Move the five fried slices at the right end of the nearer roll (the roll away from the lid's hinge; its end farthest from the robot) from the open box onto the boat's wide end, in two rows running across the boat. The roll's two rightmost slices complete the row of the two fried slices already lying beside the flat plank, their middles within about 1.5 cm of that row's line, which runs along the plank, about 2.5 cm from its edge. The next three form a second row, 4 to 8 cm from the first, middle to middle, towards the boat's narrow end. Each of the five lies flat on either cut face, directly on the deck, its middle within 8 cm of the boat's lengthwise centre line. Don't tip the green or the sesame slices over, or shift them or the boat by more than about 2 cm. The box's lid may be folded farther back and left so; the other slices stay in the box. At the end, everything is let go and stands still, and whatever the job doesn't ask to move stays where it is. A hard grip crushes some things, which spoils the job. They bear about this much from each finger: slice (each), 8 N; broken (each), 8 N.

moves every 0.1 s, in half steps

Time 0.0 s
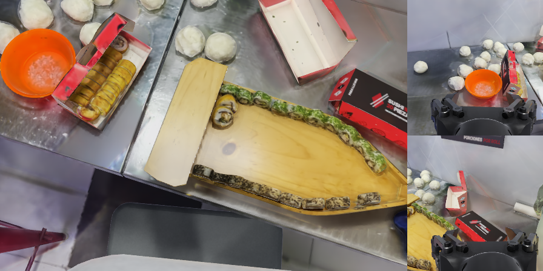C575 R607682289477560577596499529090e587647148 L380683308535559573590500457089e372646170

L508504506505514518491
L518506509510528536492
L545512518512542550486e471454521
L561520527514548555490e463454532
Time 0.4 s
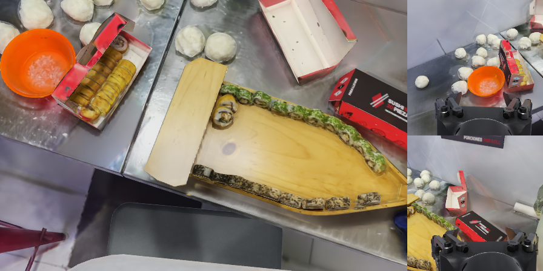C575 R607682289477560577596499529090e587647148 L383684310533562571579523444080e370643172

L582528536515558561485
L594532542517562563490
L610536547517570565486
L618540549515574567490
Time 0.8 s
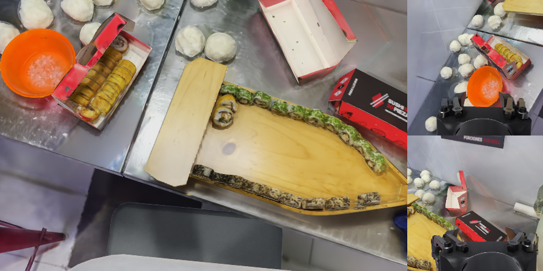C575 R607682289477560577596499529090e587647148 L401691321531570564520561423061e357634191

L626542552517580567486
L629544554517584567490
L629546554515586565494
L627546556513586565500
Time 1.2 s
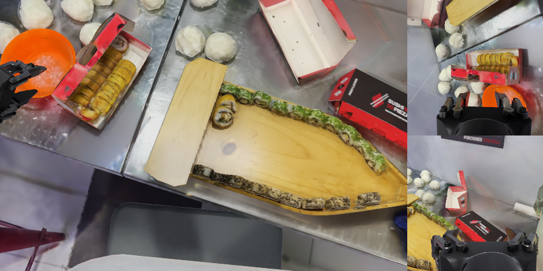C575 R607682289477560577596499529090e587647148 L427699334530578555445561443050e348631227

L615544559513584561500
L611542557513584557500
L596540554510582554500
L588538550508580550500
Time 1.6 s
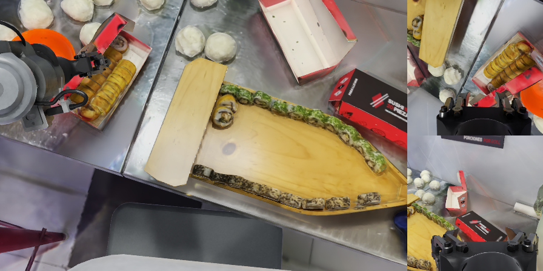C575 R607682289477560577596499529090e587647148 L448706343527585545407535490050e354632262

L568530547508570544500e559480615
L560526541508566538500e558474595
L537516530505558532500
L523510521503550528500
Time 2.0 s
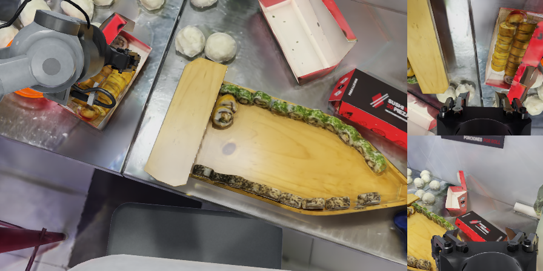C575 R607682289477560577596499529090e587647148 L462711351523590537410505542050e365628282

L509504512503526514500
L502502506502506504500e506486508
L496502502e502488502
hold
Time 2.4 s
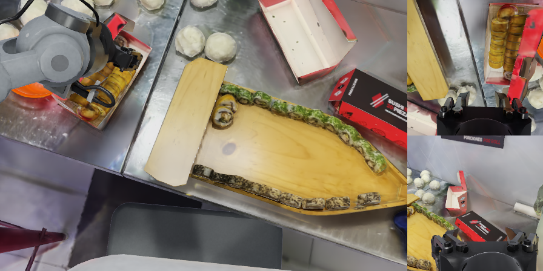C575 R607682289477560577596499529090e587647148 L462712352521591536413501549050e367626284

hold
hold
L496522506
L491544514500496500500
L481570519498492500500
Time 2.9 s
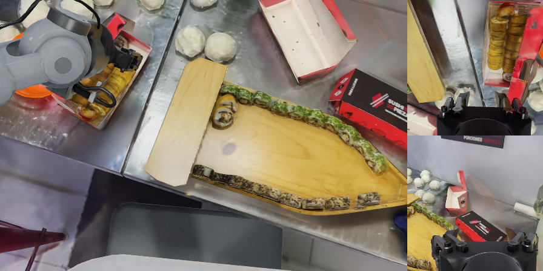C575 R607682289477560577596499529090e587647148 L461717354521590537412501547050e368628285

L479578523498492500500e515504517
L465556526e508488508
L451524532
L449504534
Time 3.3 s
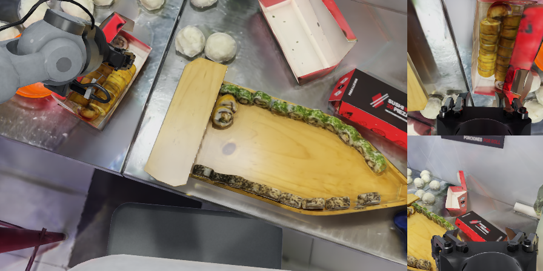C575 R607682289477560577596499529090e587647148 L455726359521591536411502546050e368627286

L453502528
L463502522e496476494
L469500519e500472498
L482500509
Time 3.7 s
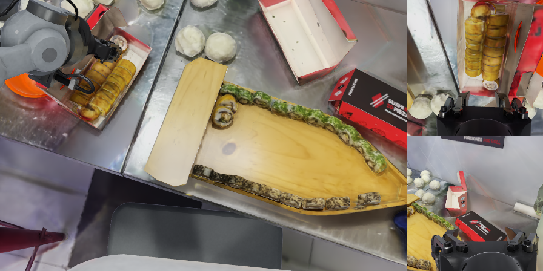C575 R607682289477560577596499529090e587647148 L449726362520591536411502545050e367625284

L494500502
L510512490500500500493
L521522479500500500493e515492517
L523540473498502500494e519494521
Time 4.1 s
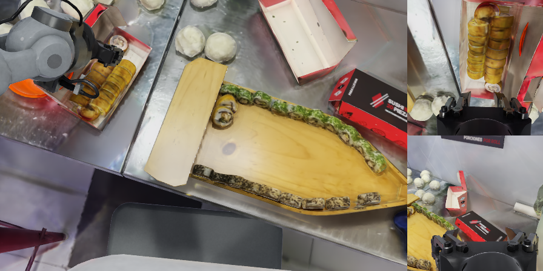C575 R607682289477560577596499529090e587647148 L451729360521591537411502545044e369624286

L515544479
L505546486
L502544490
L498528494
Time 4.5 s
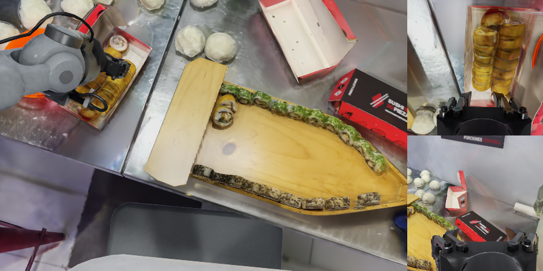C575 R607682289477560577596499529090e587647148 L453737358521591536411502546043e371626289

L498510498
hold
hold
L502516508
L505532512502498502500
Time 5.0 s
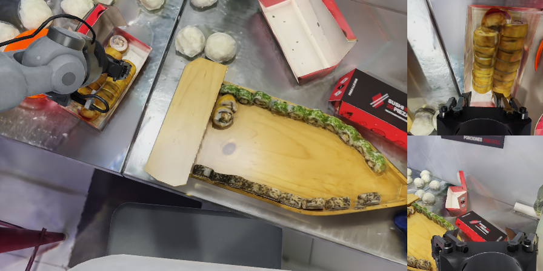C575 R607682289477560577596499529090e587647148 L454740358521591537411502545043e372627290

L504538510
L502536510
L501528512
L498522508
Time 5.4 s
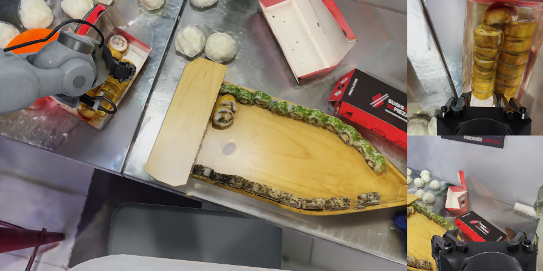C575 R607682289477560577596499529090e587647148 L455746360520591537411501545043e375630293

L498514504500500500495
L500510502500500500495
L498506502500500500495
L498504500500500500495
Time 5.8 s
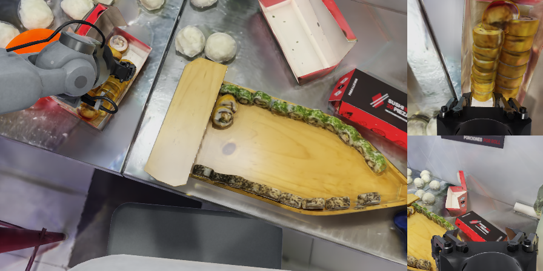C575 R607682289477560577596499529090e587647148 L455747361520591537411501545038e376631293

hold
hold
hold
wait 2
L500494502500500500495
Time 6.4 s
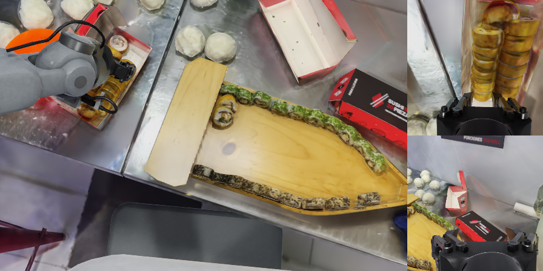C575 R607682289477560577596499529090e587647148 L455747361520591537411501545036e376631293

L500488504500500500495
L504470508500500500495
L509454512500500500508
L512440509
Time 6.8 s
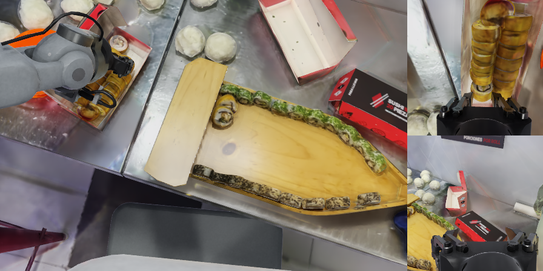C575 R607682289477560577596499529090e587647148 L454742362519591536410501545035e375628293

L512434501
L523432487497490488500
L535430478493478478500
L549432466489470470500
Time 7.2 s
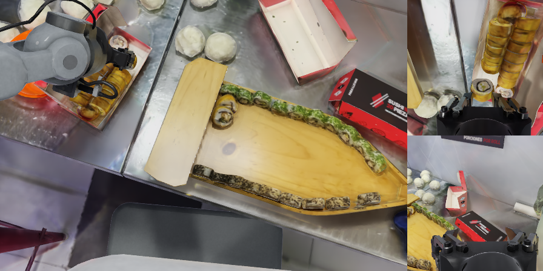C575 R607682289477560577596499529090e587647148 L457732359523591535407509536035e372625290

L560434457484466467500
L568444447478460463500
L572452443474458463500
L577472434468456463500
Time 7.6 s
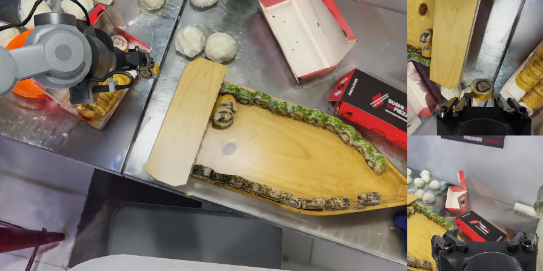C575 R607682289477560577596499529090e587647148 L471721348538588529408540499035e369626287

L581484430462454464500
L581492428455454468500
L581494430451454470500
L579494434449454474500
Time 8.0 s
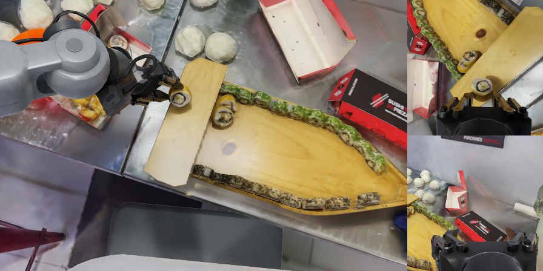C575 R607682289477560577596499529090e587647148 L486720333550586514427550453035e372631290

L575496439447454480500
L572500445445456486500e538516534
L566504449446460490500e542514536
L552512462450464496500
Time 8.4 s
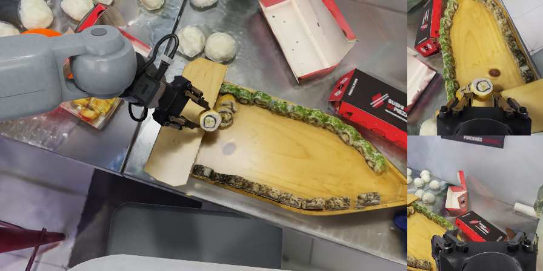C575 R607682289477560577596499529090e587647148 L498721321555583499450532420035e378635295

L545516468454466500500
L531514481460470504500
L524508489464476506500e535484526
L512502499480486503500e523472519
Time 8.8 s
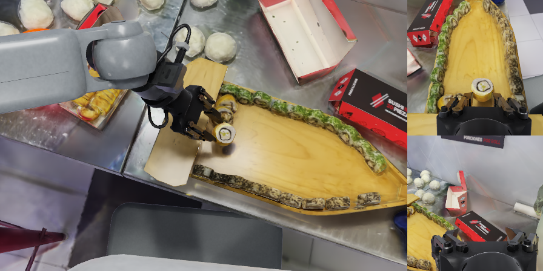C575 R607682289477560577596499529090e587647148 L505724315555582484469502405035e386638300

L501500512
L500498504
L502494504
L502494504
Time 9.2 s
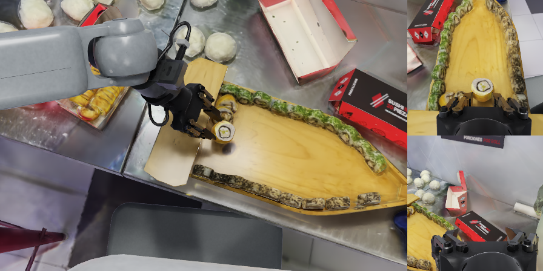C575 R607682289477560577596499529090e587647148 L505725316555582484470501405035e386636301

L502494502
L502496500
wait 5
L500506500
L498514500
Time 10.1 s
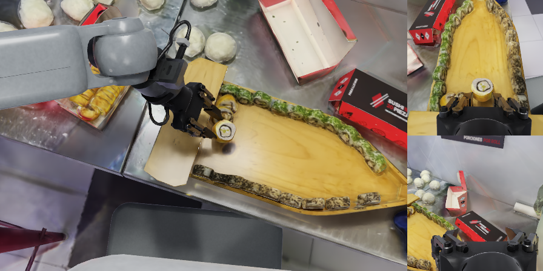C575 R607682289477560577596499529090e587647148 L505725316555582484470502405035e387636301

L494526498e508484506
L492536498e510480510
L492538500500502502500
L494540502
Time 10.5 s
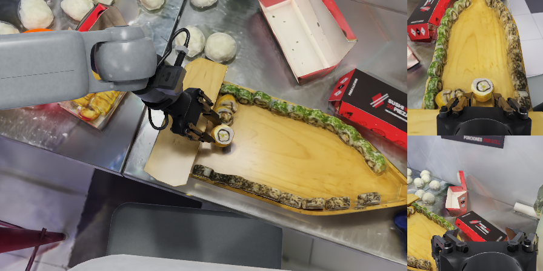C575 R607682289477560577596499529090e587647148 L505730315556581483469502405035e388634303

L496532502
L496524502e512490507
L498514502500500500514e512480509
L496508504502500502513
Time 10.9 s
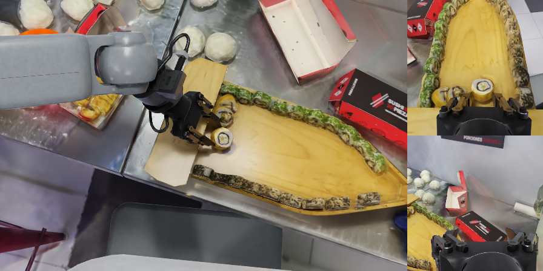C575 R607682289477560577596499529090e587647148 L505734315556581483469501405038e390633304

L496504504500500502509
hold
hold
hold
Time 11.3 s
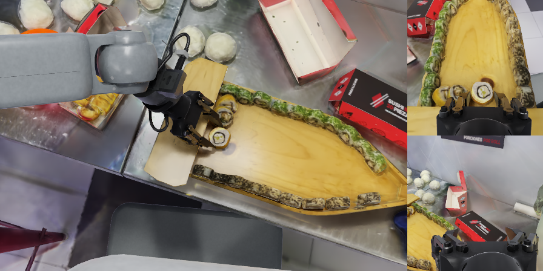C575 R607682289477560577596499529090e587647148 L504734315555582483469501405047e390633304

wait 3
L498496500
L496488502
L492476504506504498500
L488466505512508495500
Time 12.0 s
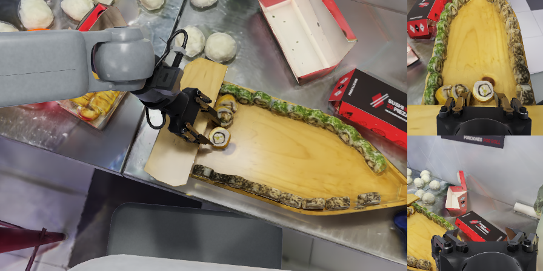C575 R607682289477560577596499529090e587647148 L503731317555582485468504405047e388631303

L476460511526518495500
L465458520538526496500
L449460528546532498495
L439464535550534500495
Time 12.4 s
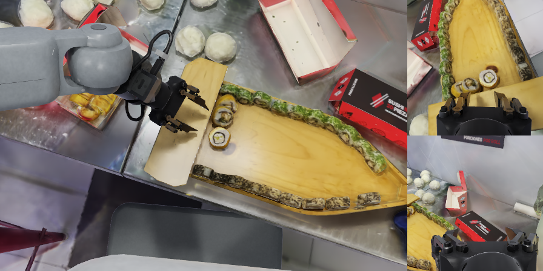C575 R607682289477560577596499529090e587647148 L494724323555583498450531419045e380623297

L426478543554538504500
L420488548554542510500
L412496550553544516500
L410496554555546520500
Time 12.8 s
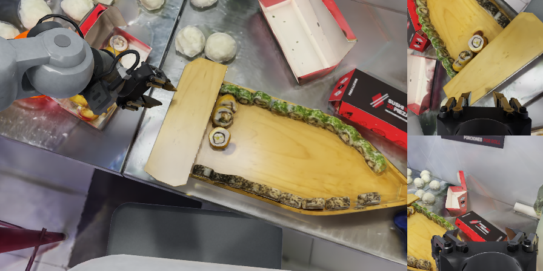C575 R607682289477560577596499529090e587647148 L477721335550585515426551456043e371617288

L410502556551548526500
L412506554547548530500
L418520554542546534500
L422534550536546536500
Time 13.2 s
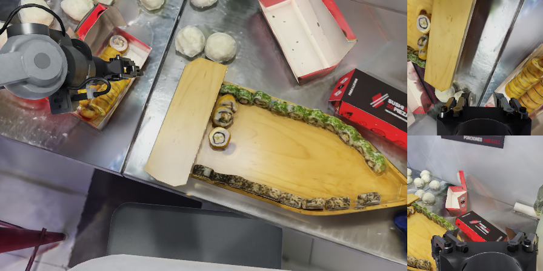C575 R607682289477560577596499529090e587647148 L460724346538588529408538503043e368613283

L436546541530544537500
L444552537526540535500
L463554522519538533500
L474554511515534531500
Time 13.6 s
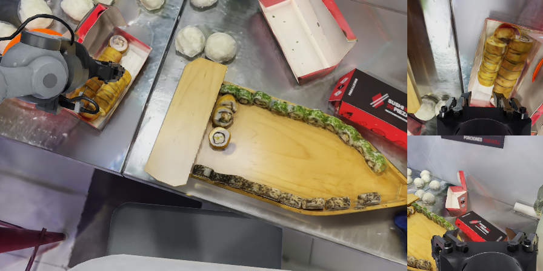C575 R607682289477560577596499529090e587647148 L451733353525590536407511536043e372612287

L492540502509526522500
L496530498505516514500
L500514500502508508500
L500506498
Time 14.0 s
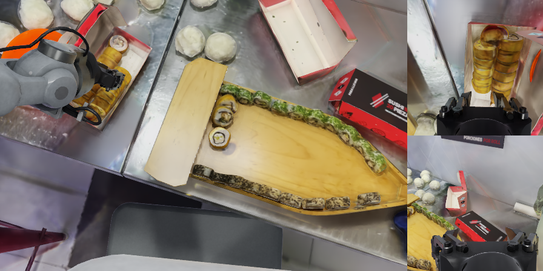C575 R607682289477560577596499529090e587647148 L450738353520591537411501545043e376613292

hold
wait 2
L502516504
L504532508
L508538510
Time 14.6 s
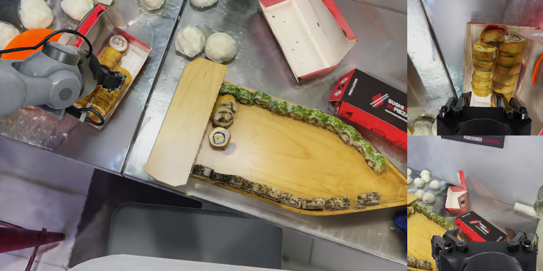C575 R607682289477560577596499529090e587647148 L450741353520591537411501545043e378614293

L509534512
L507524512
L504518508
L504512506500500498495
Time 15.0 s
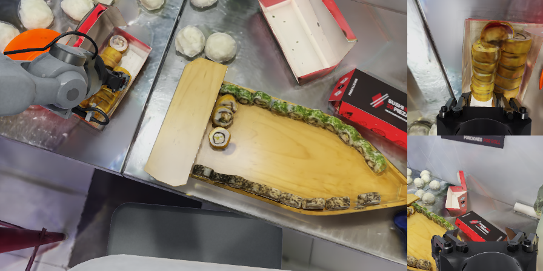C575 R607682289477560577596499529090e587647148 L452747355520591537411501545041e381617296

L502510504498500498495
L502506500500500500495
L502502500500500500495
L502500498500500500495
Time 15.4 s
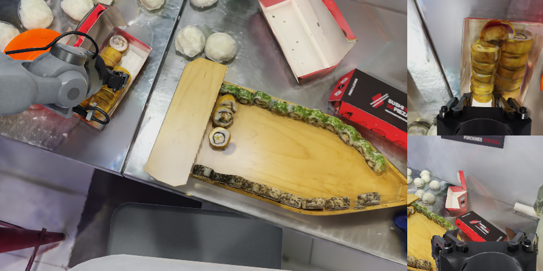C575 R607682289477560577596499529090e587647148 L451748356520591537411501545036e381618297

hold
hold
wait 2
L504494500500500500495
L504486504500500500495
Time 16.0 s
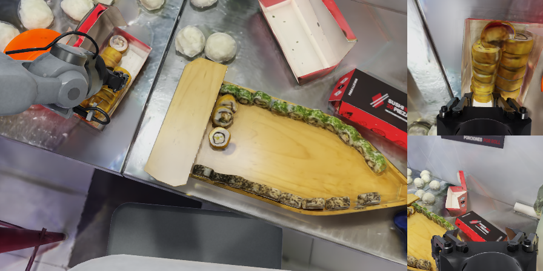C575 R607682289477560577596499529090e587647148 L452747355520591536411501545033e381617297

L504470508500500500495
L505456512500500500508
L506444510
L508438506
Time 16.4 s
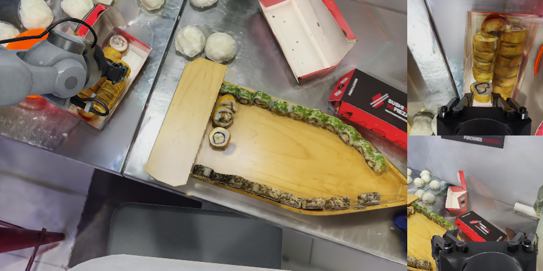C575 R607682289477560577596499529090e587647148 L452739357520591536411501545033e379613295

L520434489497490488500
L529432475493478478500
L540436460489470472500
L552436452485466469500
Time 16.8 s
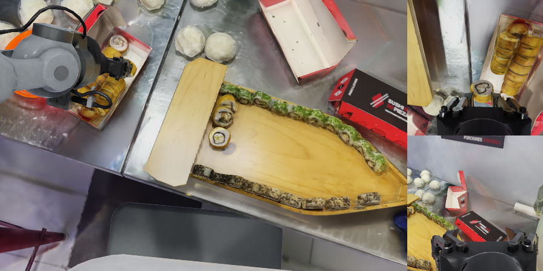C575 R607682289477560577596499529090e587647148 L457728352526590534406515531033e374610289

L563448441479462467500
L567456435474458465500
L573472427468456465500
L575486425465456468500
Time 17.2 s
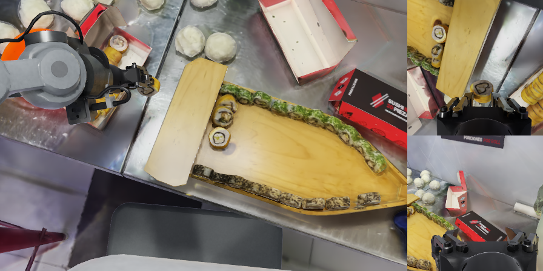C575 R607682289477560577596499529090e587647148 L472719337540588526411544490033e371612286

L577494423459454470500
L577498421455454472500e507540516
L575500425451454478500e513542521
L573500427449456480500
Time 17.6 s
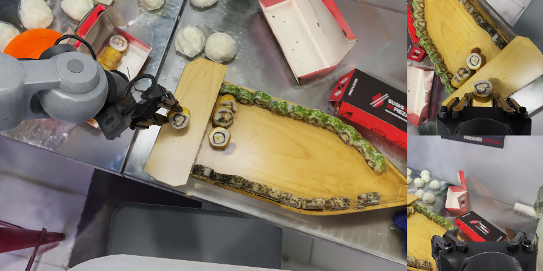C575 R607682289477560577596499529090e587647148 L486719320550586511430547446033e373619290

L567498437449458486500
L558502445450458492500
L550510456452460496500
L542518464454464500500
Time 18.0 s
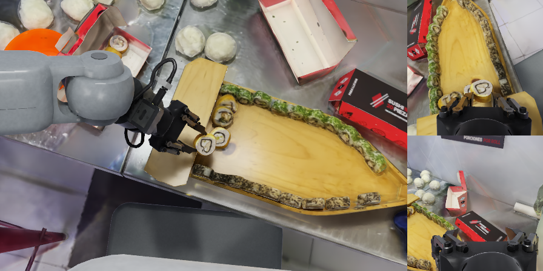C575 R607682289477560577596499529090e587647148 L497720309554584496451527417033e378626295

L529528481460468504500
L520534491464472506500
L508540502476480505500e525508519
L500542508488490503500e523494517
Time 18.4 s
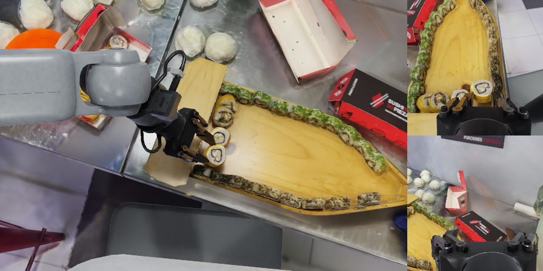C575 R607682289477560577596499529090e587647148 L501726304553583484467503406033e384632300

L494540508
L494536508
L498526504
L498520504e512488509
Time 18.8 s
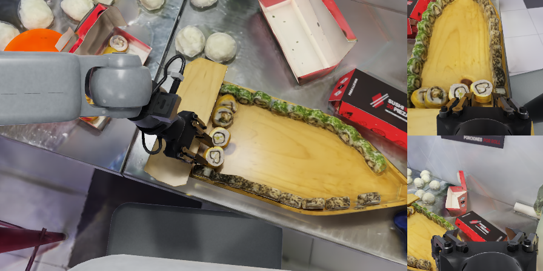C575 R607682289477560577596499529090e587647148 L501733305553583483469501405033e386632301

L500512504502498500515e512480509
L496506506502498502515
L498502504500500502511
hold
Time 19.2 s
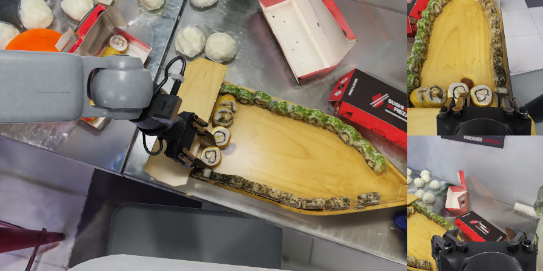C575 R607682289477560577596499529090e587647148 L501734305553583484469501405047e387630302

L498500504
L498500504
L498502504
hold
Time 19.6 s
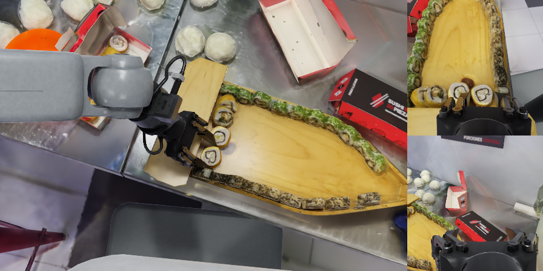C575 R607682289477560577596499529090e587647148 L501734305553583484469501405047e388630302

hold
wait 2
L498494500
L496488500
L492474504506504498500
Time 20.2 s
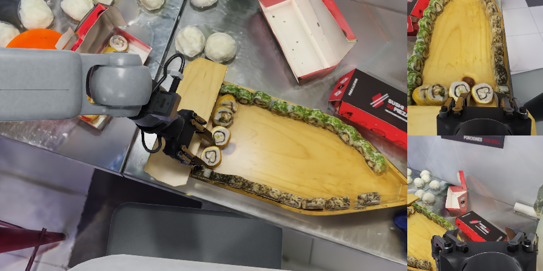C575 R607682289477560577596499529090e587647148 L500733306552584484469502405047e387628302

L490466504512508495500
L477458515526518495500
L465458522536528494500e465448472
L449460534542534496495e458446462
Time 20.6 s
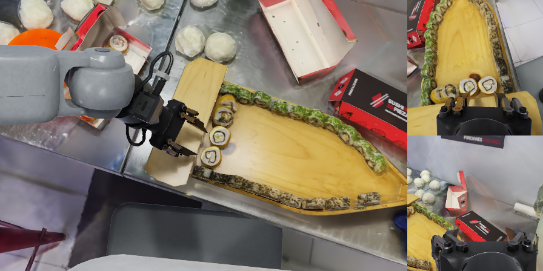C575 R607682289477560577596499529090e587647148 L494725311553584494455522413046e380621297

L438468543546536500495
L426478551550540504500
L420488556554544508500
L413496560553546514500
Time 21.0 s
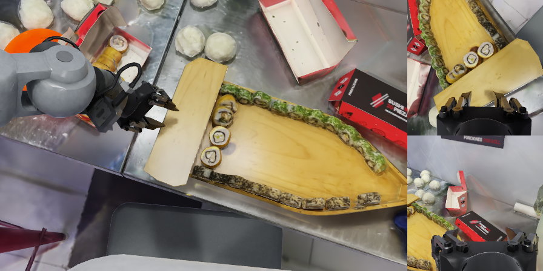C575 R607682289477560577596499529090e587647148 L479721324550586511431547445043e372614287

L411498562551548520500
L411500566549548524500
L413504566547548528500
L417522564541548532500
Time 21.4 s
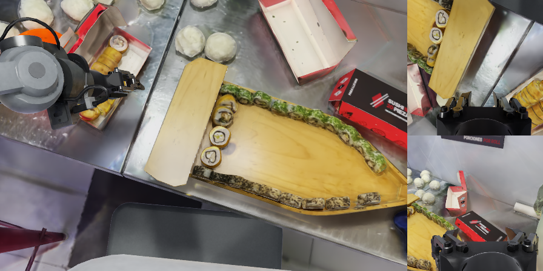C575 R607682289477560577596499529090e587647148 L461722338540588526410544492043e367610281

L423534560536546534500e498502498
L434548549530544535500e509506514
L446554540525542533500
L463556524519538531500
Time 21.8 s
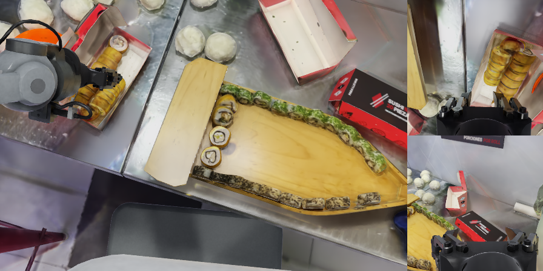C575 R607682289477560577596499529090e587647148 L450729347529589534406521526043e368610282

L475554513515534531500
L492540502509526524500
L498528498505518516500
L500514500502508506500
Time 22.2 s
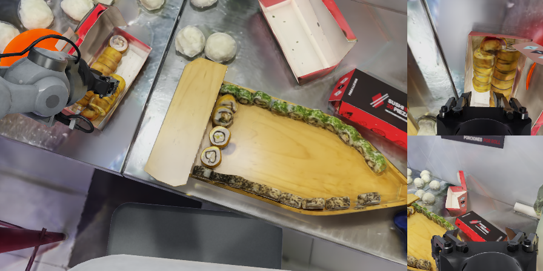C575 R607682289477560577596499529090e587647148 L448738349521591537411502545043e375610290

L498506498
hold
hold
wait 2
L504516504
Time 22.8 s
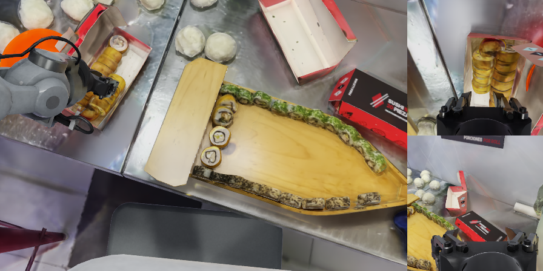C575 R607682289477560577596499529090e587647148 L447739349521591537411502545043e375610290

L506532510
L507538512
L507534512
L506526510
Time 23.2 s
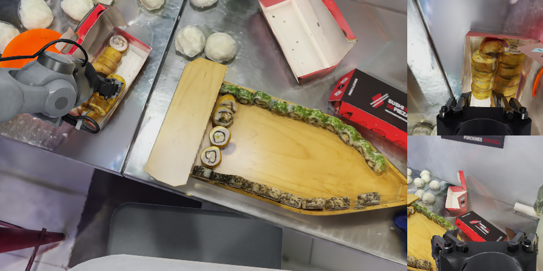C575 R607682289477560577596499529090e587647148 L449745351521591536411502545043e378614294

L504520508
L500514506500500502495
L500510502500500502495
L498506500500500502495
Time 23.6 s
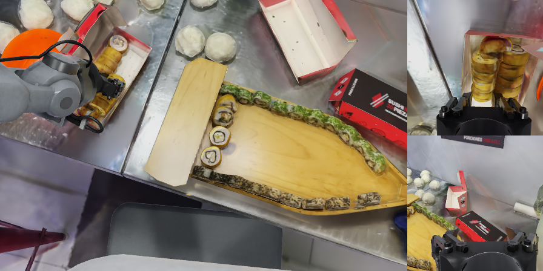C575 R607682289477560577596499529090e587647148 L449747351520591537411502545038e380615296

L498504500500500500495
L500502502500500500495
hold
hold
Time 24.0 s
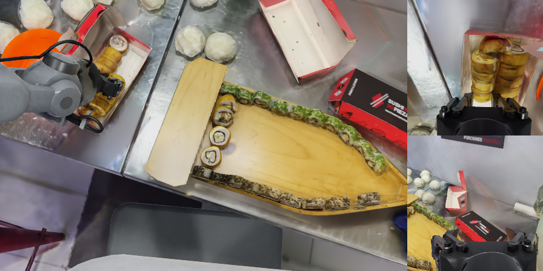C575 R607682289477560577596499529090e587647148 L449747352520591537411502545033e380615296

hold
hold
L500494500500500500495
L502486502500500500495
L504468506500500500495
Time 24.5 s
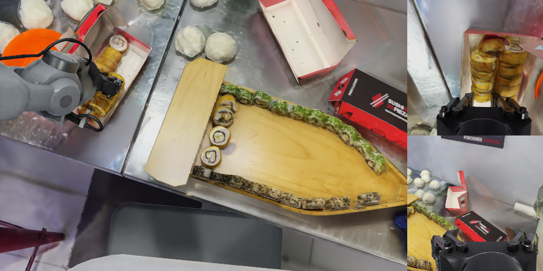C575 R607682289477560577596499529090e587647148 L449746352520591536411501545031e380614295

L506456508500500500495
L510444508502500500495
L512438503502500500495
L526434495497490488508
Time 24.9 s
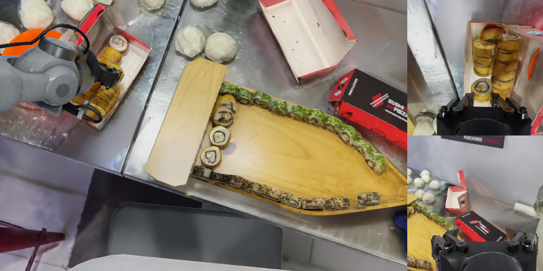C575 R607682289477560577596499529090e587647148 L450737353519591537411501545030e379609293

L536430488493480478500
L551434482489472470500
L563438477484466467500
L575448473480462465500
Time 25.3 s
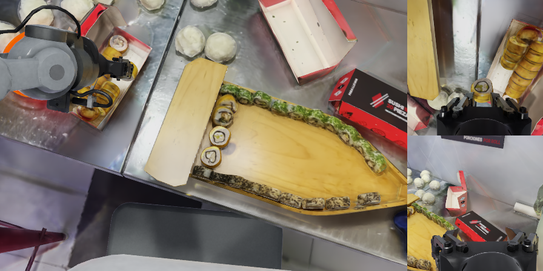C575 R607682289477560577596499529090e587647148 L459725350529589534405522524030e374608288

L583454472476460463500
L593472466468458461500
L595486466464456462500
L599494466458456466500
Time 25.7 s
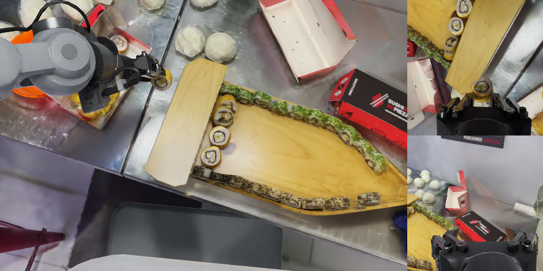C575 R607682289477560577596499529090e587647148 L478719342546586524416550480030e375612291

L601496465453456468500
L601496467449456472500
L597500470445456476500e540548540
L595500474445460484500
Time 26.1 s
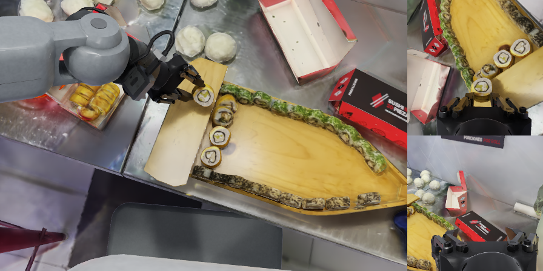C575 R607682289477560577596499529090e587647148 L496719335556583509436549441030e382619298

L591500474445462488500
L585508478448466492500
L575520479448468498500
L563532485454470502500
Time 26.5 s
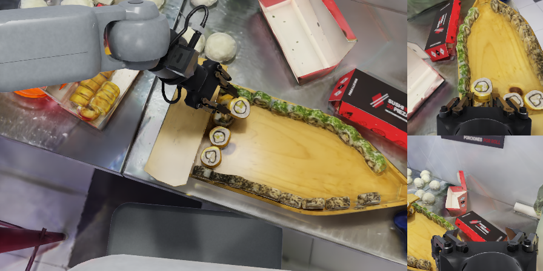C575 R607682289477560577596499529090e587647148 L513722328559580491457522412030e394628306

L558536489460474504500
L540542492474484503500
L530542497486492503500
L514542499494496502500
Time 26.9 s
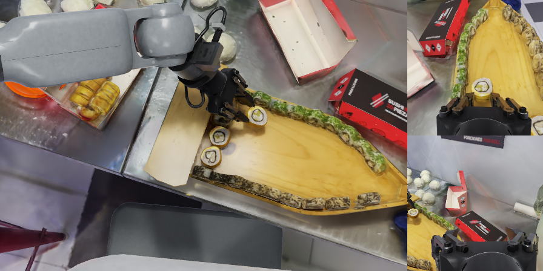C575 R607682289477560577596499529090e587647148 L522731325559578482469501405030e404636310

L504538502e520502507
L498528504e514490505
L498518504
L500508504502500500517
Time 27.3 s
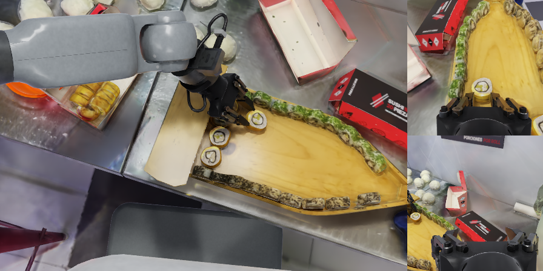C575 R607682289477560577596499529090e587647148 L523736325559578481469501405030e407637311

L500504502502500500517
L500502502500500500513e506488504
Le506486504
L498498504
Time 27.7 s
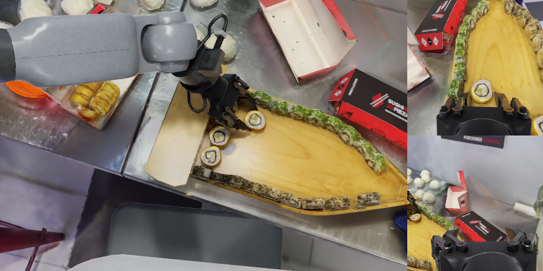C575 R607682289477560577596499529090e587647148 L523736325559578481469501405047e408635312

L498498504
hold
hold
hold
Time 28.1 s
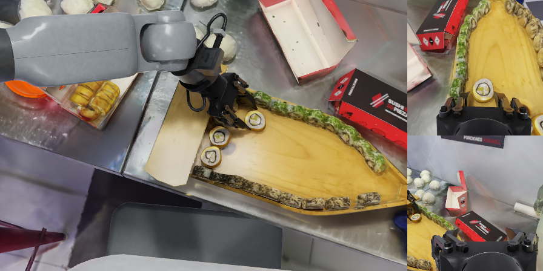C575 R607682289477560577596499529090e587647148 L522736325559579482469501405047e408635312

hold
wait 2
L500492500
L498486500
L490474502508504498500
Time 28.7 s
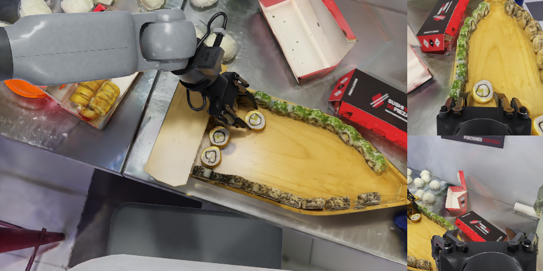C575 R607682289477560577596499529090e587647148 L522734325559578482469502405047e406633311

L484464505514506497500
L464456508528516497500e459448486
L448454510540524496500e445440476
L421458514548530500496
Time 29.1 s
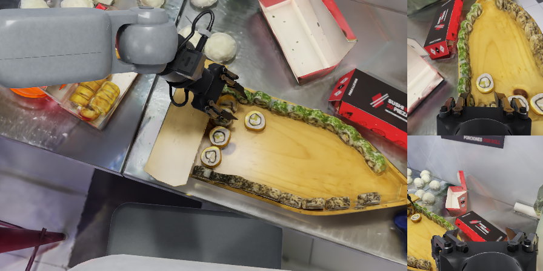C575 R607682289477560577596499529090e587647148 L514726329560580493457525413047e397624307

L406464512552534502495
L391476515556536507500
L381488515557540511500
L373496516555544520500
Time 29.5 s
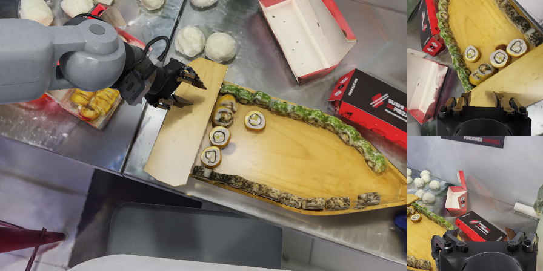C575 R607682289477560577596499529090e587647148 L491721334555583511434551446043e382614296

L367500522555544524500
L371502522553546528500e433478431
L369508522548546534500e439488431
L379522521542546536500
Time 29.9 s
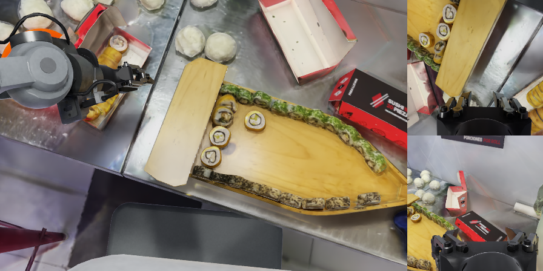C575 R607682289477560577596499529090e587647148 L465722340543586527412546493043e370609284

L387534523538544538500
L405548516530542539500
L419554514524540537500
L442554511518536535500
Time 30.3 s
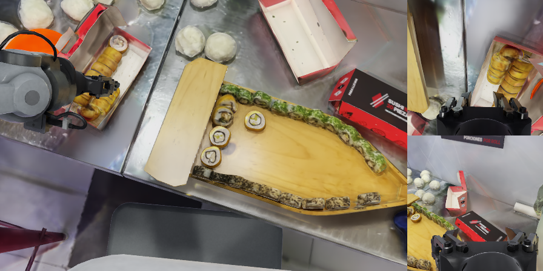C575 R607682289477560577596499529090e587647148 L449729343531589535406522526043e368608281

L460554508514534533500
L482540503509526526500
L490530500505516518500
L496514502504506508500
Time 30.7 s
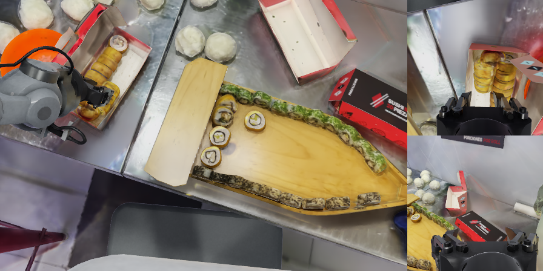C575 R607682289477560577596499529090e587647148 L445738343521591536411502545043e374607288

L496506504
L496502502
hold
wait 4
L500516508
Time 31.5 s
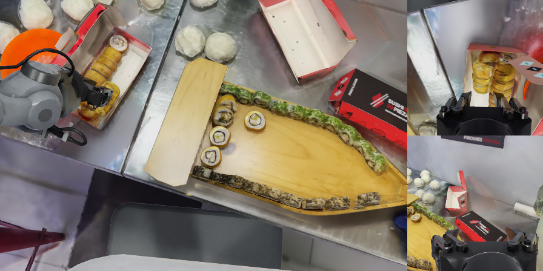C575 R607682289477560577596499529090e587647148 L445739344520591537411501545043e375608289

L503530512
L505536514
L507534514
L505526512
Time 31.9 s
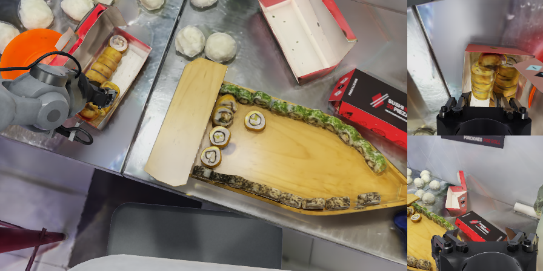C575 R607682289477560577596499529090e587647148 L446745346520591537411501545043e377611292

L502518510
L498512510500500500495
L498510506498500500495
L498506504500500500495
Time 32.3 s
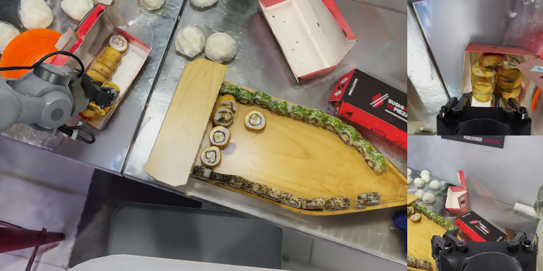C575 R607682289477560577596499529090e587647148 L446747347521591536411502545038e379613294

L498502504500500502495
L498500504500500502495
hold
hold
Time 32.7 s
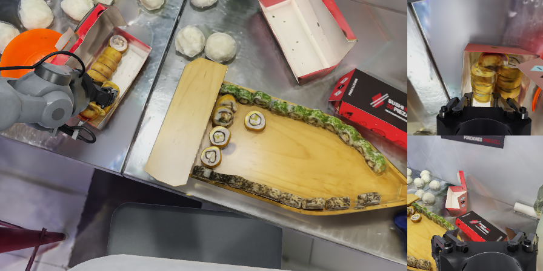C575 R607682289477560577596499529090e587647148 L446748347520591536411502546034e379613294

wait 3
L500492504500500500495
L500486504500500500495
L504470508500500498495
L506458506500500498508
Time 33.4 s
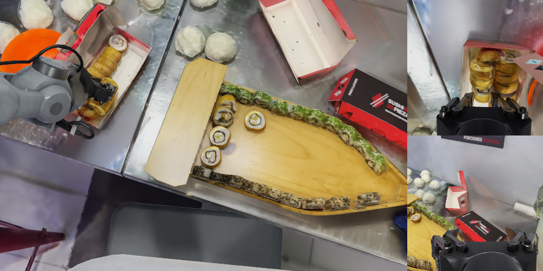C575 R607682289477560577596499529090e587647148 L446744348520591536411501545032e378610293

L510444506
L512440501
L526436493497490488500
L537434482493478478500
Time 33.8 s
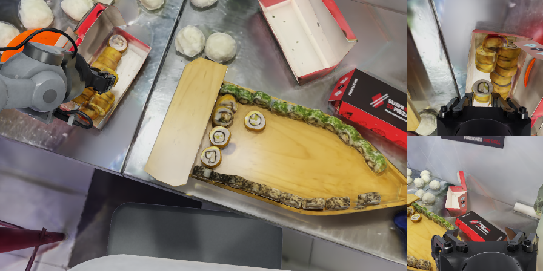C575 R607682289477560577596499529090e587647148 L448732348522591536408507539032e375605288

L553436472489470472500
L565438469484468467500
L578450462478464463500
L582458462476460461500
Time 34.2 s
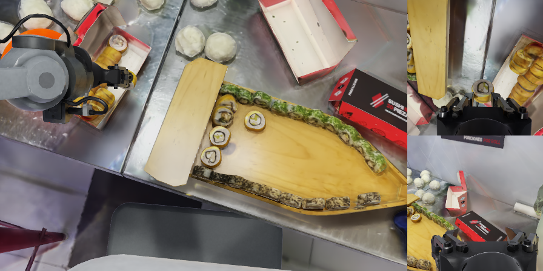C575 R607682289477560577596499529090e587647148 L461721343535588532406533511032e371606284

L592474456468458461500
L594488452462456464500
L600496451456456466500
L600498451453456468500e522546535
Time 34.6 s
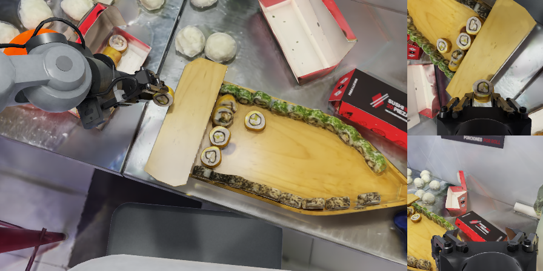C575 R607682289477560577596499529090e587647148 L480719333549585520421552468032e374611289

L600498457449456472500e530548541
L598500458445458476500
L594502460445460482500
L590504462445462488500
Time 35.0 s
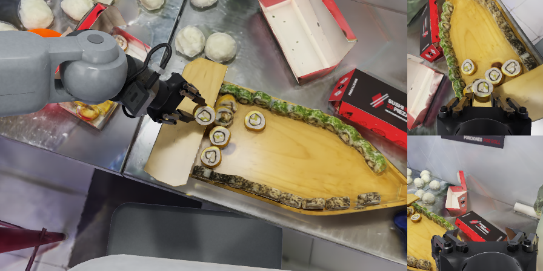C575 R607682289477560577596499529090e587647148 L499719323558582502445541427032e381620297

L584512464446466494500
L577520471448468498500
L565532475454472502500
L555540480458476504500
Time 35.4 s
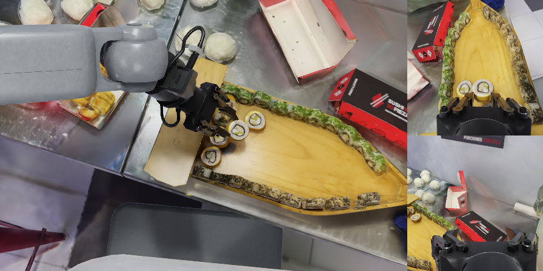C575 R607682289477560577596499529090e587647148 L514724316560579486464511408032e393628305

L539544484472484503500
L528546493486490503500
L514542495496496502500
L506538498e520504509
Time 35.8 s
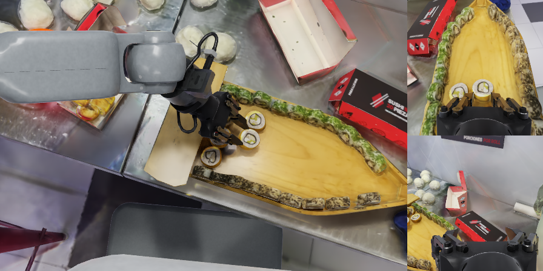C575 R607682289477560577596499529090e587647148 L519732314560578482469501405032e399635308

L500530500e516494507
L498522500
L498510502500500500516
L500506500500500500516
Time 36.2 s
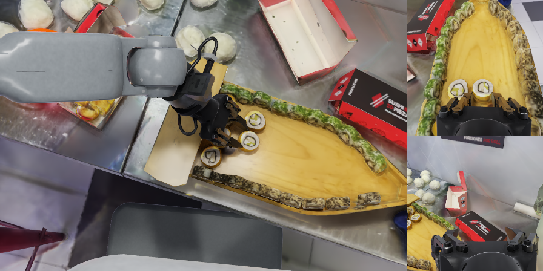C575 R607682289477560577596499529090e587647148 L519736314559578482469501405040e401634309

L500504498500500500511
Le506490502
Le504490502
hold
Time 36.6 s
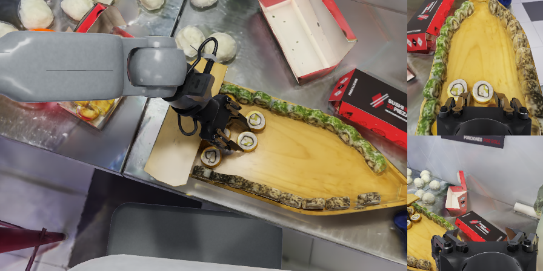C575 R607682289477560577596499529090e587647148 L519736314559578482469501405046e402633309

hold
hold
hold
L498492500
L496484500
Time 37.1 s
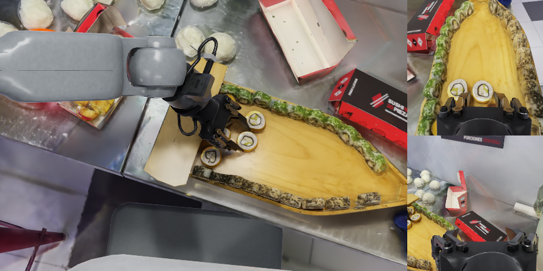C575 R607682289477560577596499529090e587647148 L518735314559578482469501405046e401633309

L490472502506504500500
L486462503512506497500
L466456510528516497500
L449454514540524496500
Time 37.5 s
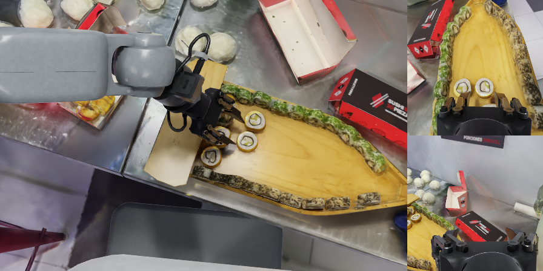C575 R607682289477560577596499529090e587647148 L513728317559580489462516409046e395626306

L427456517548530498496
L411462520552534500500
L393476523556538507500
L383488527559540511500
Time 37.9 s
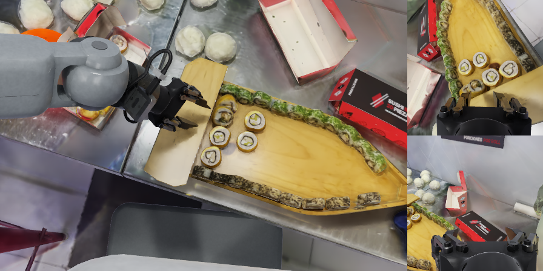C575 R607682289477560577596499529090e587647148 L497722323557582505443544430043e382616297

L377496530557544517500
L371500532555544524500
L371502534551546530500
L371506532548546534500
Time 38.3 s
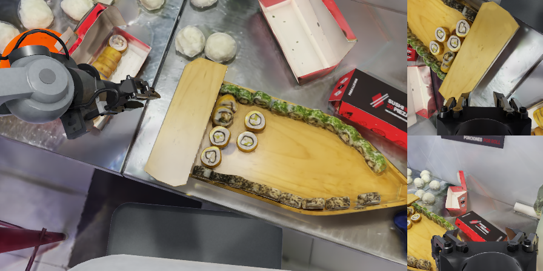C575 R607682289477560577596499529090e587647148 L468721332546585524416551482043e368609282

L381522531542544536500e462496446
L389536529536544538500e472506461
L405550524528542539500
L417554526524540539500
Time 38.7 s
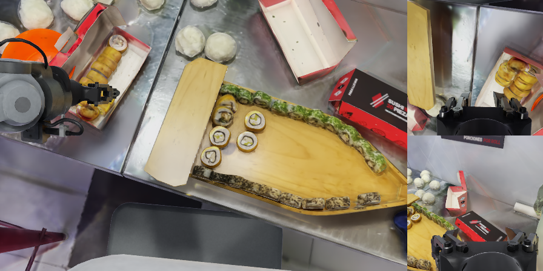C575 R607682289477560577596499529090e587647148 L448728338532589534406526522043e364608276

L443554515518538535500
L464552508513534531500
L482540503509524524500
L490530500505516518500
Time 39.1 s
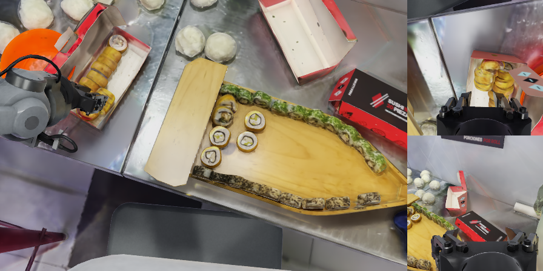C575 R607682289477560577596499529090e587647148 L442737339522591536410504544043e369607283

L496516500502508510500
L496506500
L496502502
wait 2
L498516508
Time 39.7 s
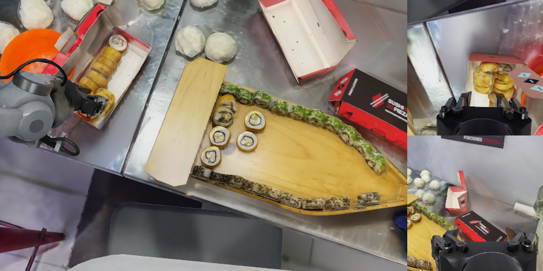C575 R607682289477560577596499529090e587647148 L442738339520591536411502546043e371607285

L501532514
L503538514
L505534514
L505526512
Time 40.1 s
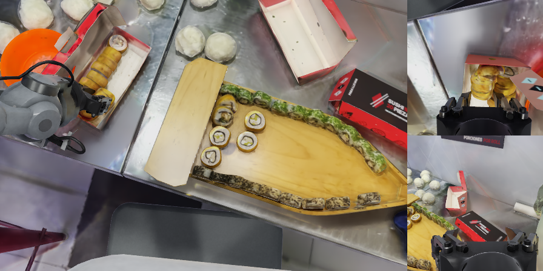C575 R607682289477560577596499529090e587647148 L443745342520591536411501546043e374611290

L502518510
L500512506500500500495
L500508504500500500495
L500506502500500500495
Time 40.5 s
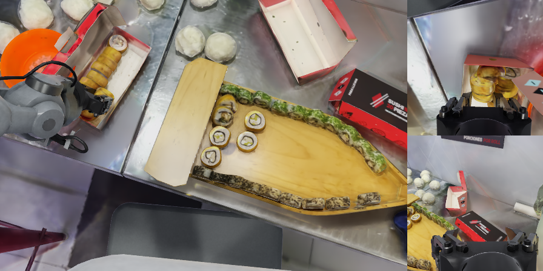C575 R607682289477560577596499529090e587647148 L443747342520591536411501546039e376612291

L500502502500500500495
L500502502500500500495
hold
hold
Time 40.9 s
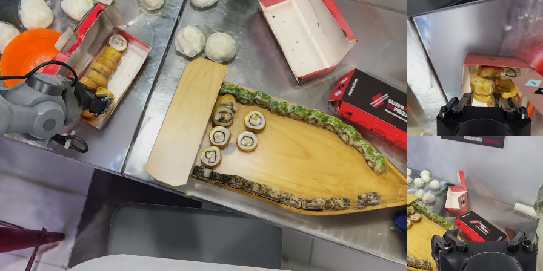C575 R607682289477560577596499529090e587647148 L443748343520591537411501546036e376613291

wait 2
L500492502500500500495
L502486504500500500495
L504468506500500500495
L506456506500500498508
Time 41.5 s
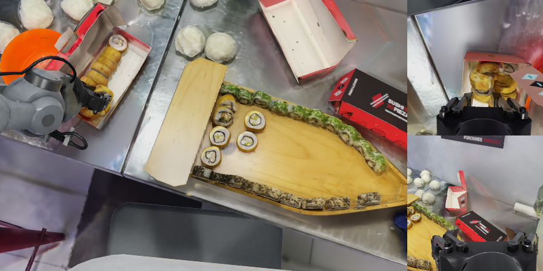C575 R607682289477560577596499529090e587647148 L443745343520591536411501546035e375611291

L508444508
L510440504
L524434491498488490500
L535432482493478480500
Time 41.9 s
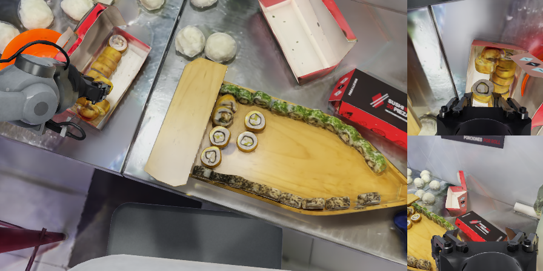C575 R607682289477560577596499529090e587647148 L446732343522591536408507540035e372606285

L553434470489470470500
L561436467484466467500
L574448459478462465500
L582456456476460463500
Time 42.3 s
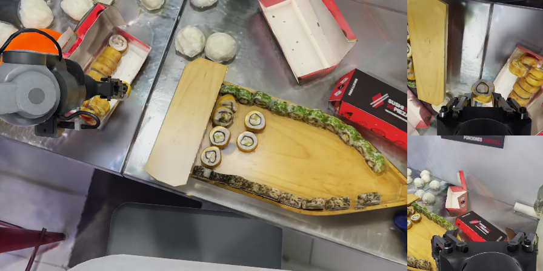C575 R607682289477560577596499529090e587647148 L458721337534588532406533511035e367606280

L590474448468458463500
L592486444462456464500
L598494444458456466500e515536531
L599496442453456468500e520542537
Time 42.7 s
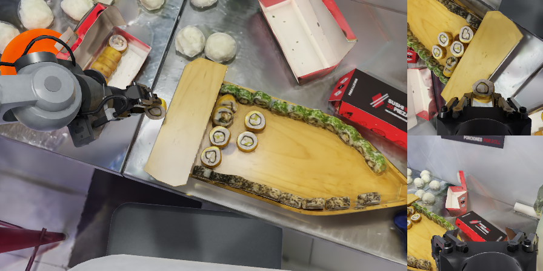C575 R607682289477560577596499529090e587647148 L476719325548585520421552468035e369612284

L599498442449458474500
L598498450447458478500
L596500452445460482500
L590500454445460488500
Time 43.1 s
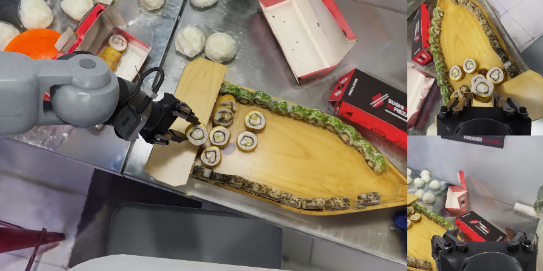C575 R607682289477560577596499529090e587647148 L493720315556583504442543431035e376618293

L582508460448464494500
L576518463450468498500
L565530471454472502500
L557534473460476504500
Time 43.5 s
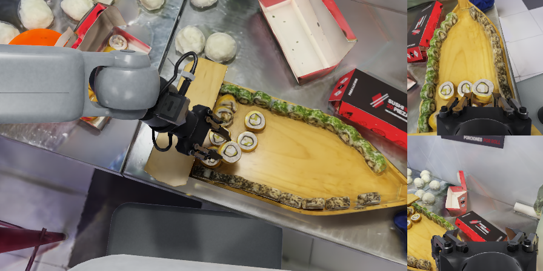C575 R607682289477560577596499529090e587647148 L509723306558580488462514409035e387628302

L539540484474484503500
L528542489488492503500
L514538495494496500500e529500515
L506534496e525490513
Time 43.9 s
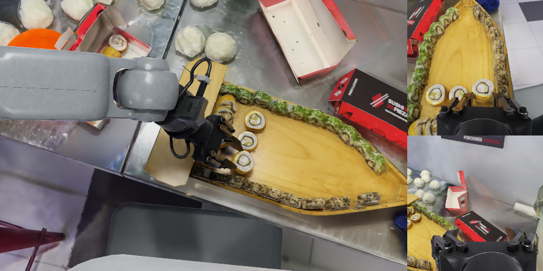C575 R607682289477560577596499529090e587647148 L515731302559579482469501405035e395633306

L496528504
L496518500
L500508500500500500514
L500504500500500500513e510484506
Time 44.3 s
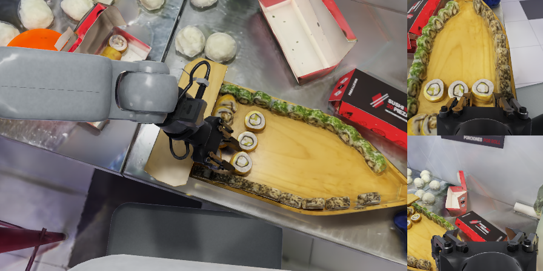C575 R607682289477560577596499529090e587647148 L515735303558579482469501405042e397633307

L500500500502500500509e510482506
hold
hold
hold
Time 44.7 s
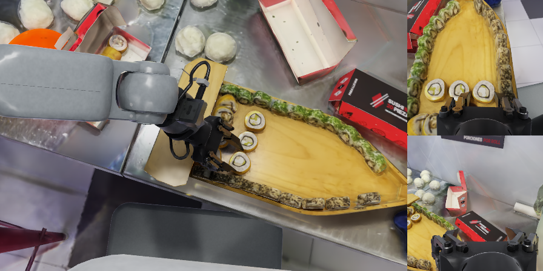C575 R607682289477560577596499529090e587647148 L515735303558579483470502405047e398631308

hold
hold
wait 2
L496490502
L494478504
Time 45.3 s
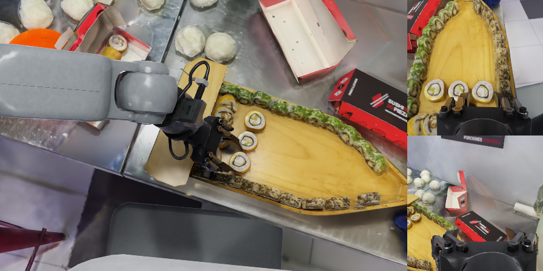C575 R607682289477560577596499529090e587647148 L514734303558579483469502405047e396629307

L473456517
L455438528
L436424547
L428420547
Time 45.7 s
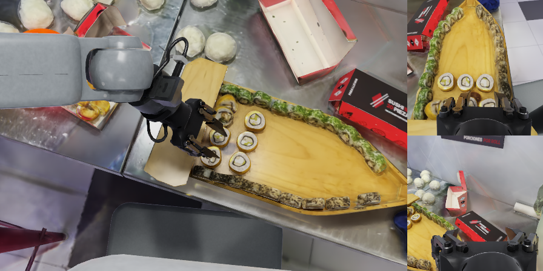C575 R607682289477560577596499529090e587647148 L504722309558579482469501405047e387622302

L424424551
L428430547
L446448538
L461464534
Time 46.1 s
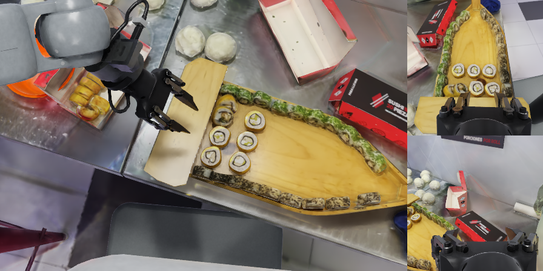C575 R607682289477560577596499529090e587647148 L491709317558579482469501405047e378615294

L483484517
L494496510
hold
hold
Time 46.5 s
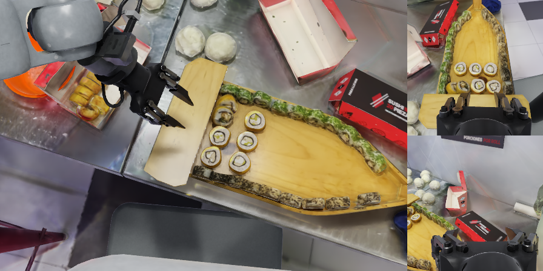C575 R607682289477560577596499529090e587647148 L490708318558579483469502405047e377614292

hold
hold
hold
hold
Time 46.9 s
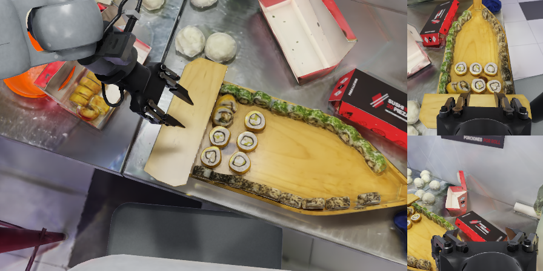C575 R607682289477560577596499529090e587647148 L490708318558579483469502405047e377614293

hold
hold
hold
hold
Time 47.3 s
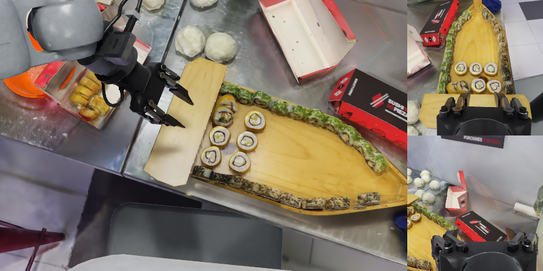C575 R607682289477560577596499529090e587647148 L490708318558579483469502405047e377614293

hold
hold
hold
hold
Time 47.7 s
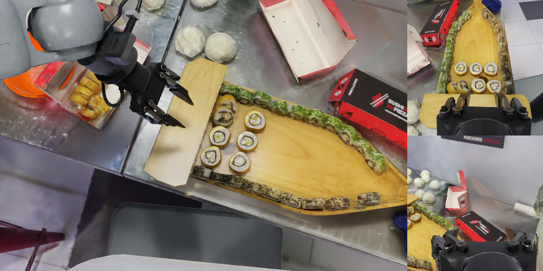C575 R607682289477560577596499529090e587647148 L490708318558579483469502405047e377614293

done
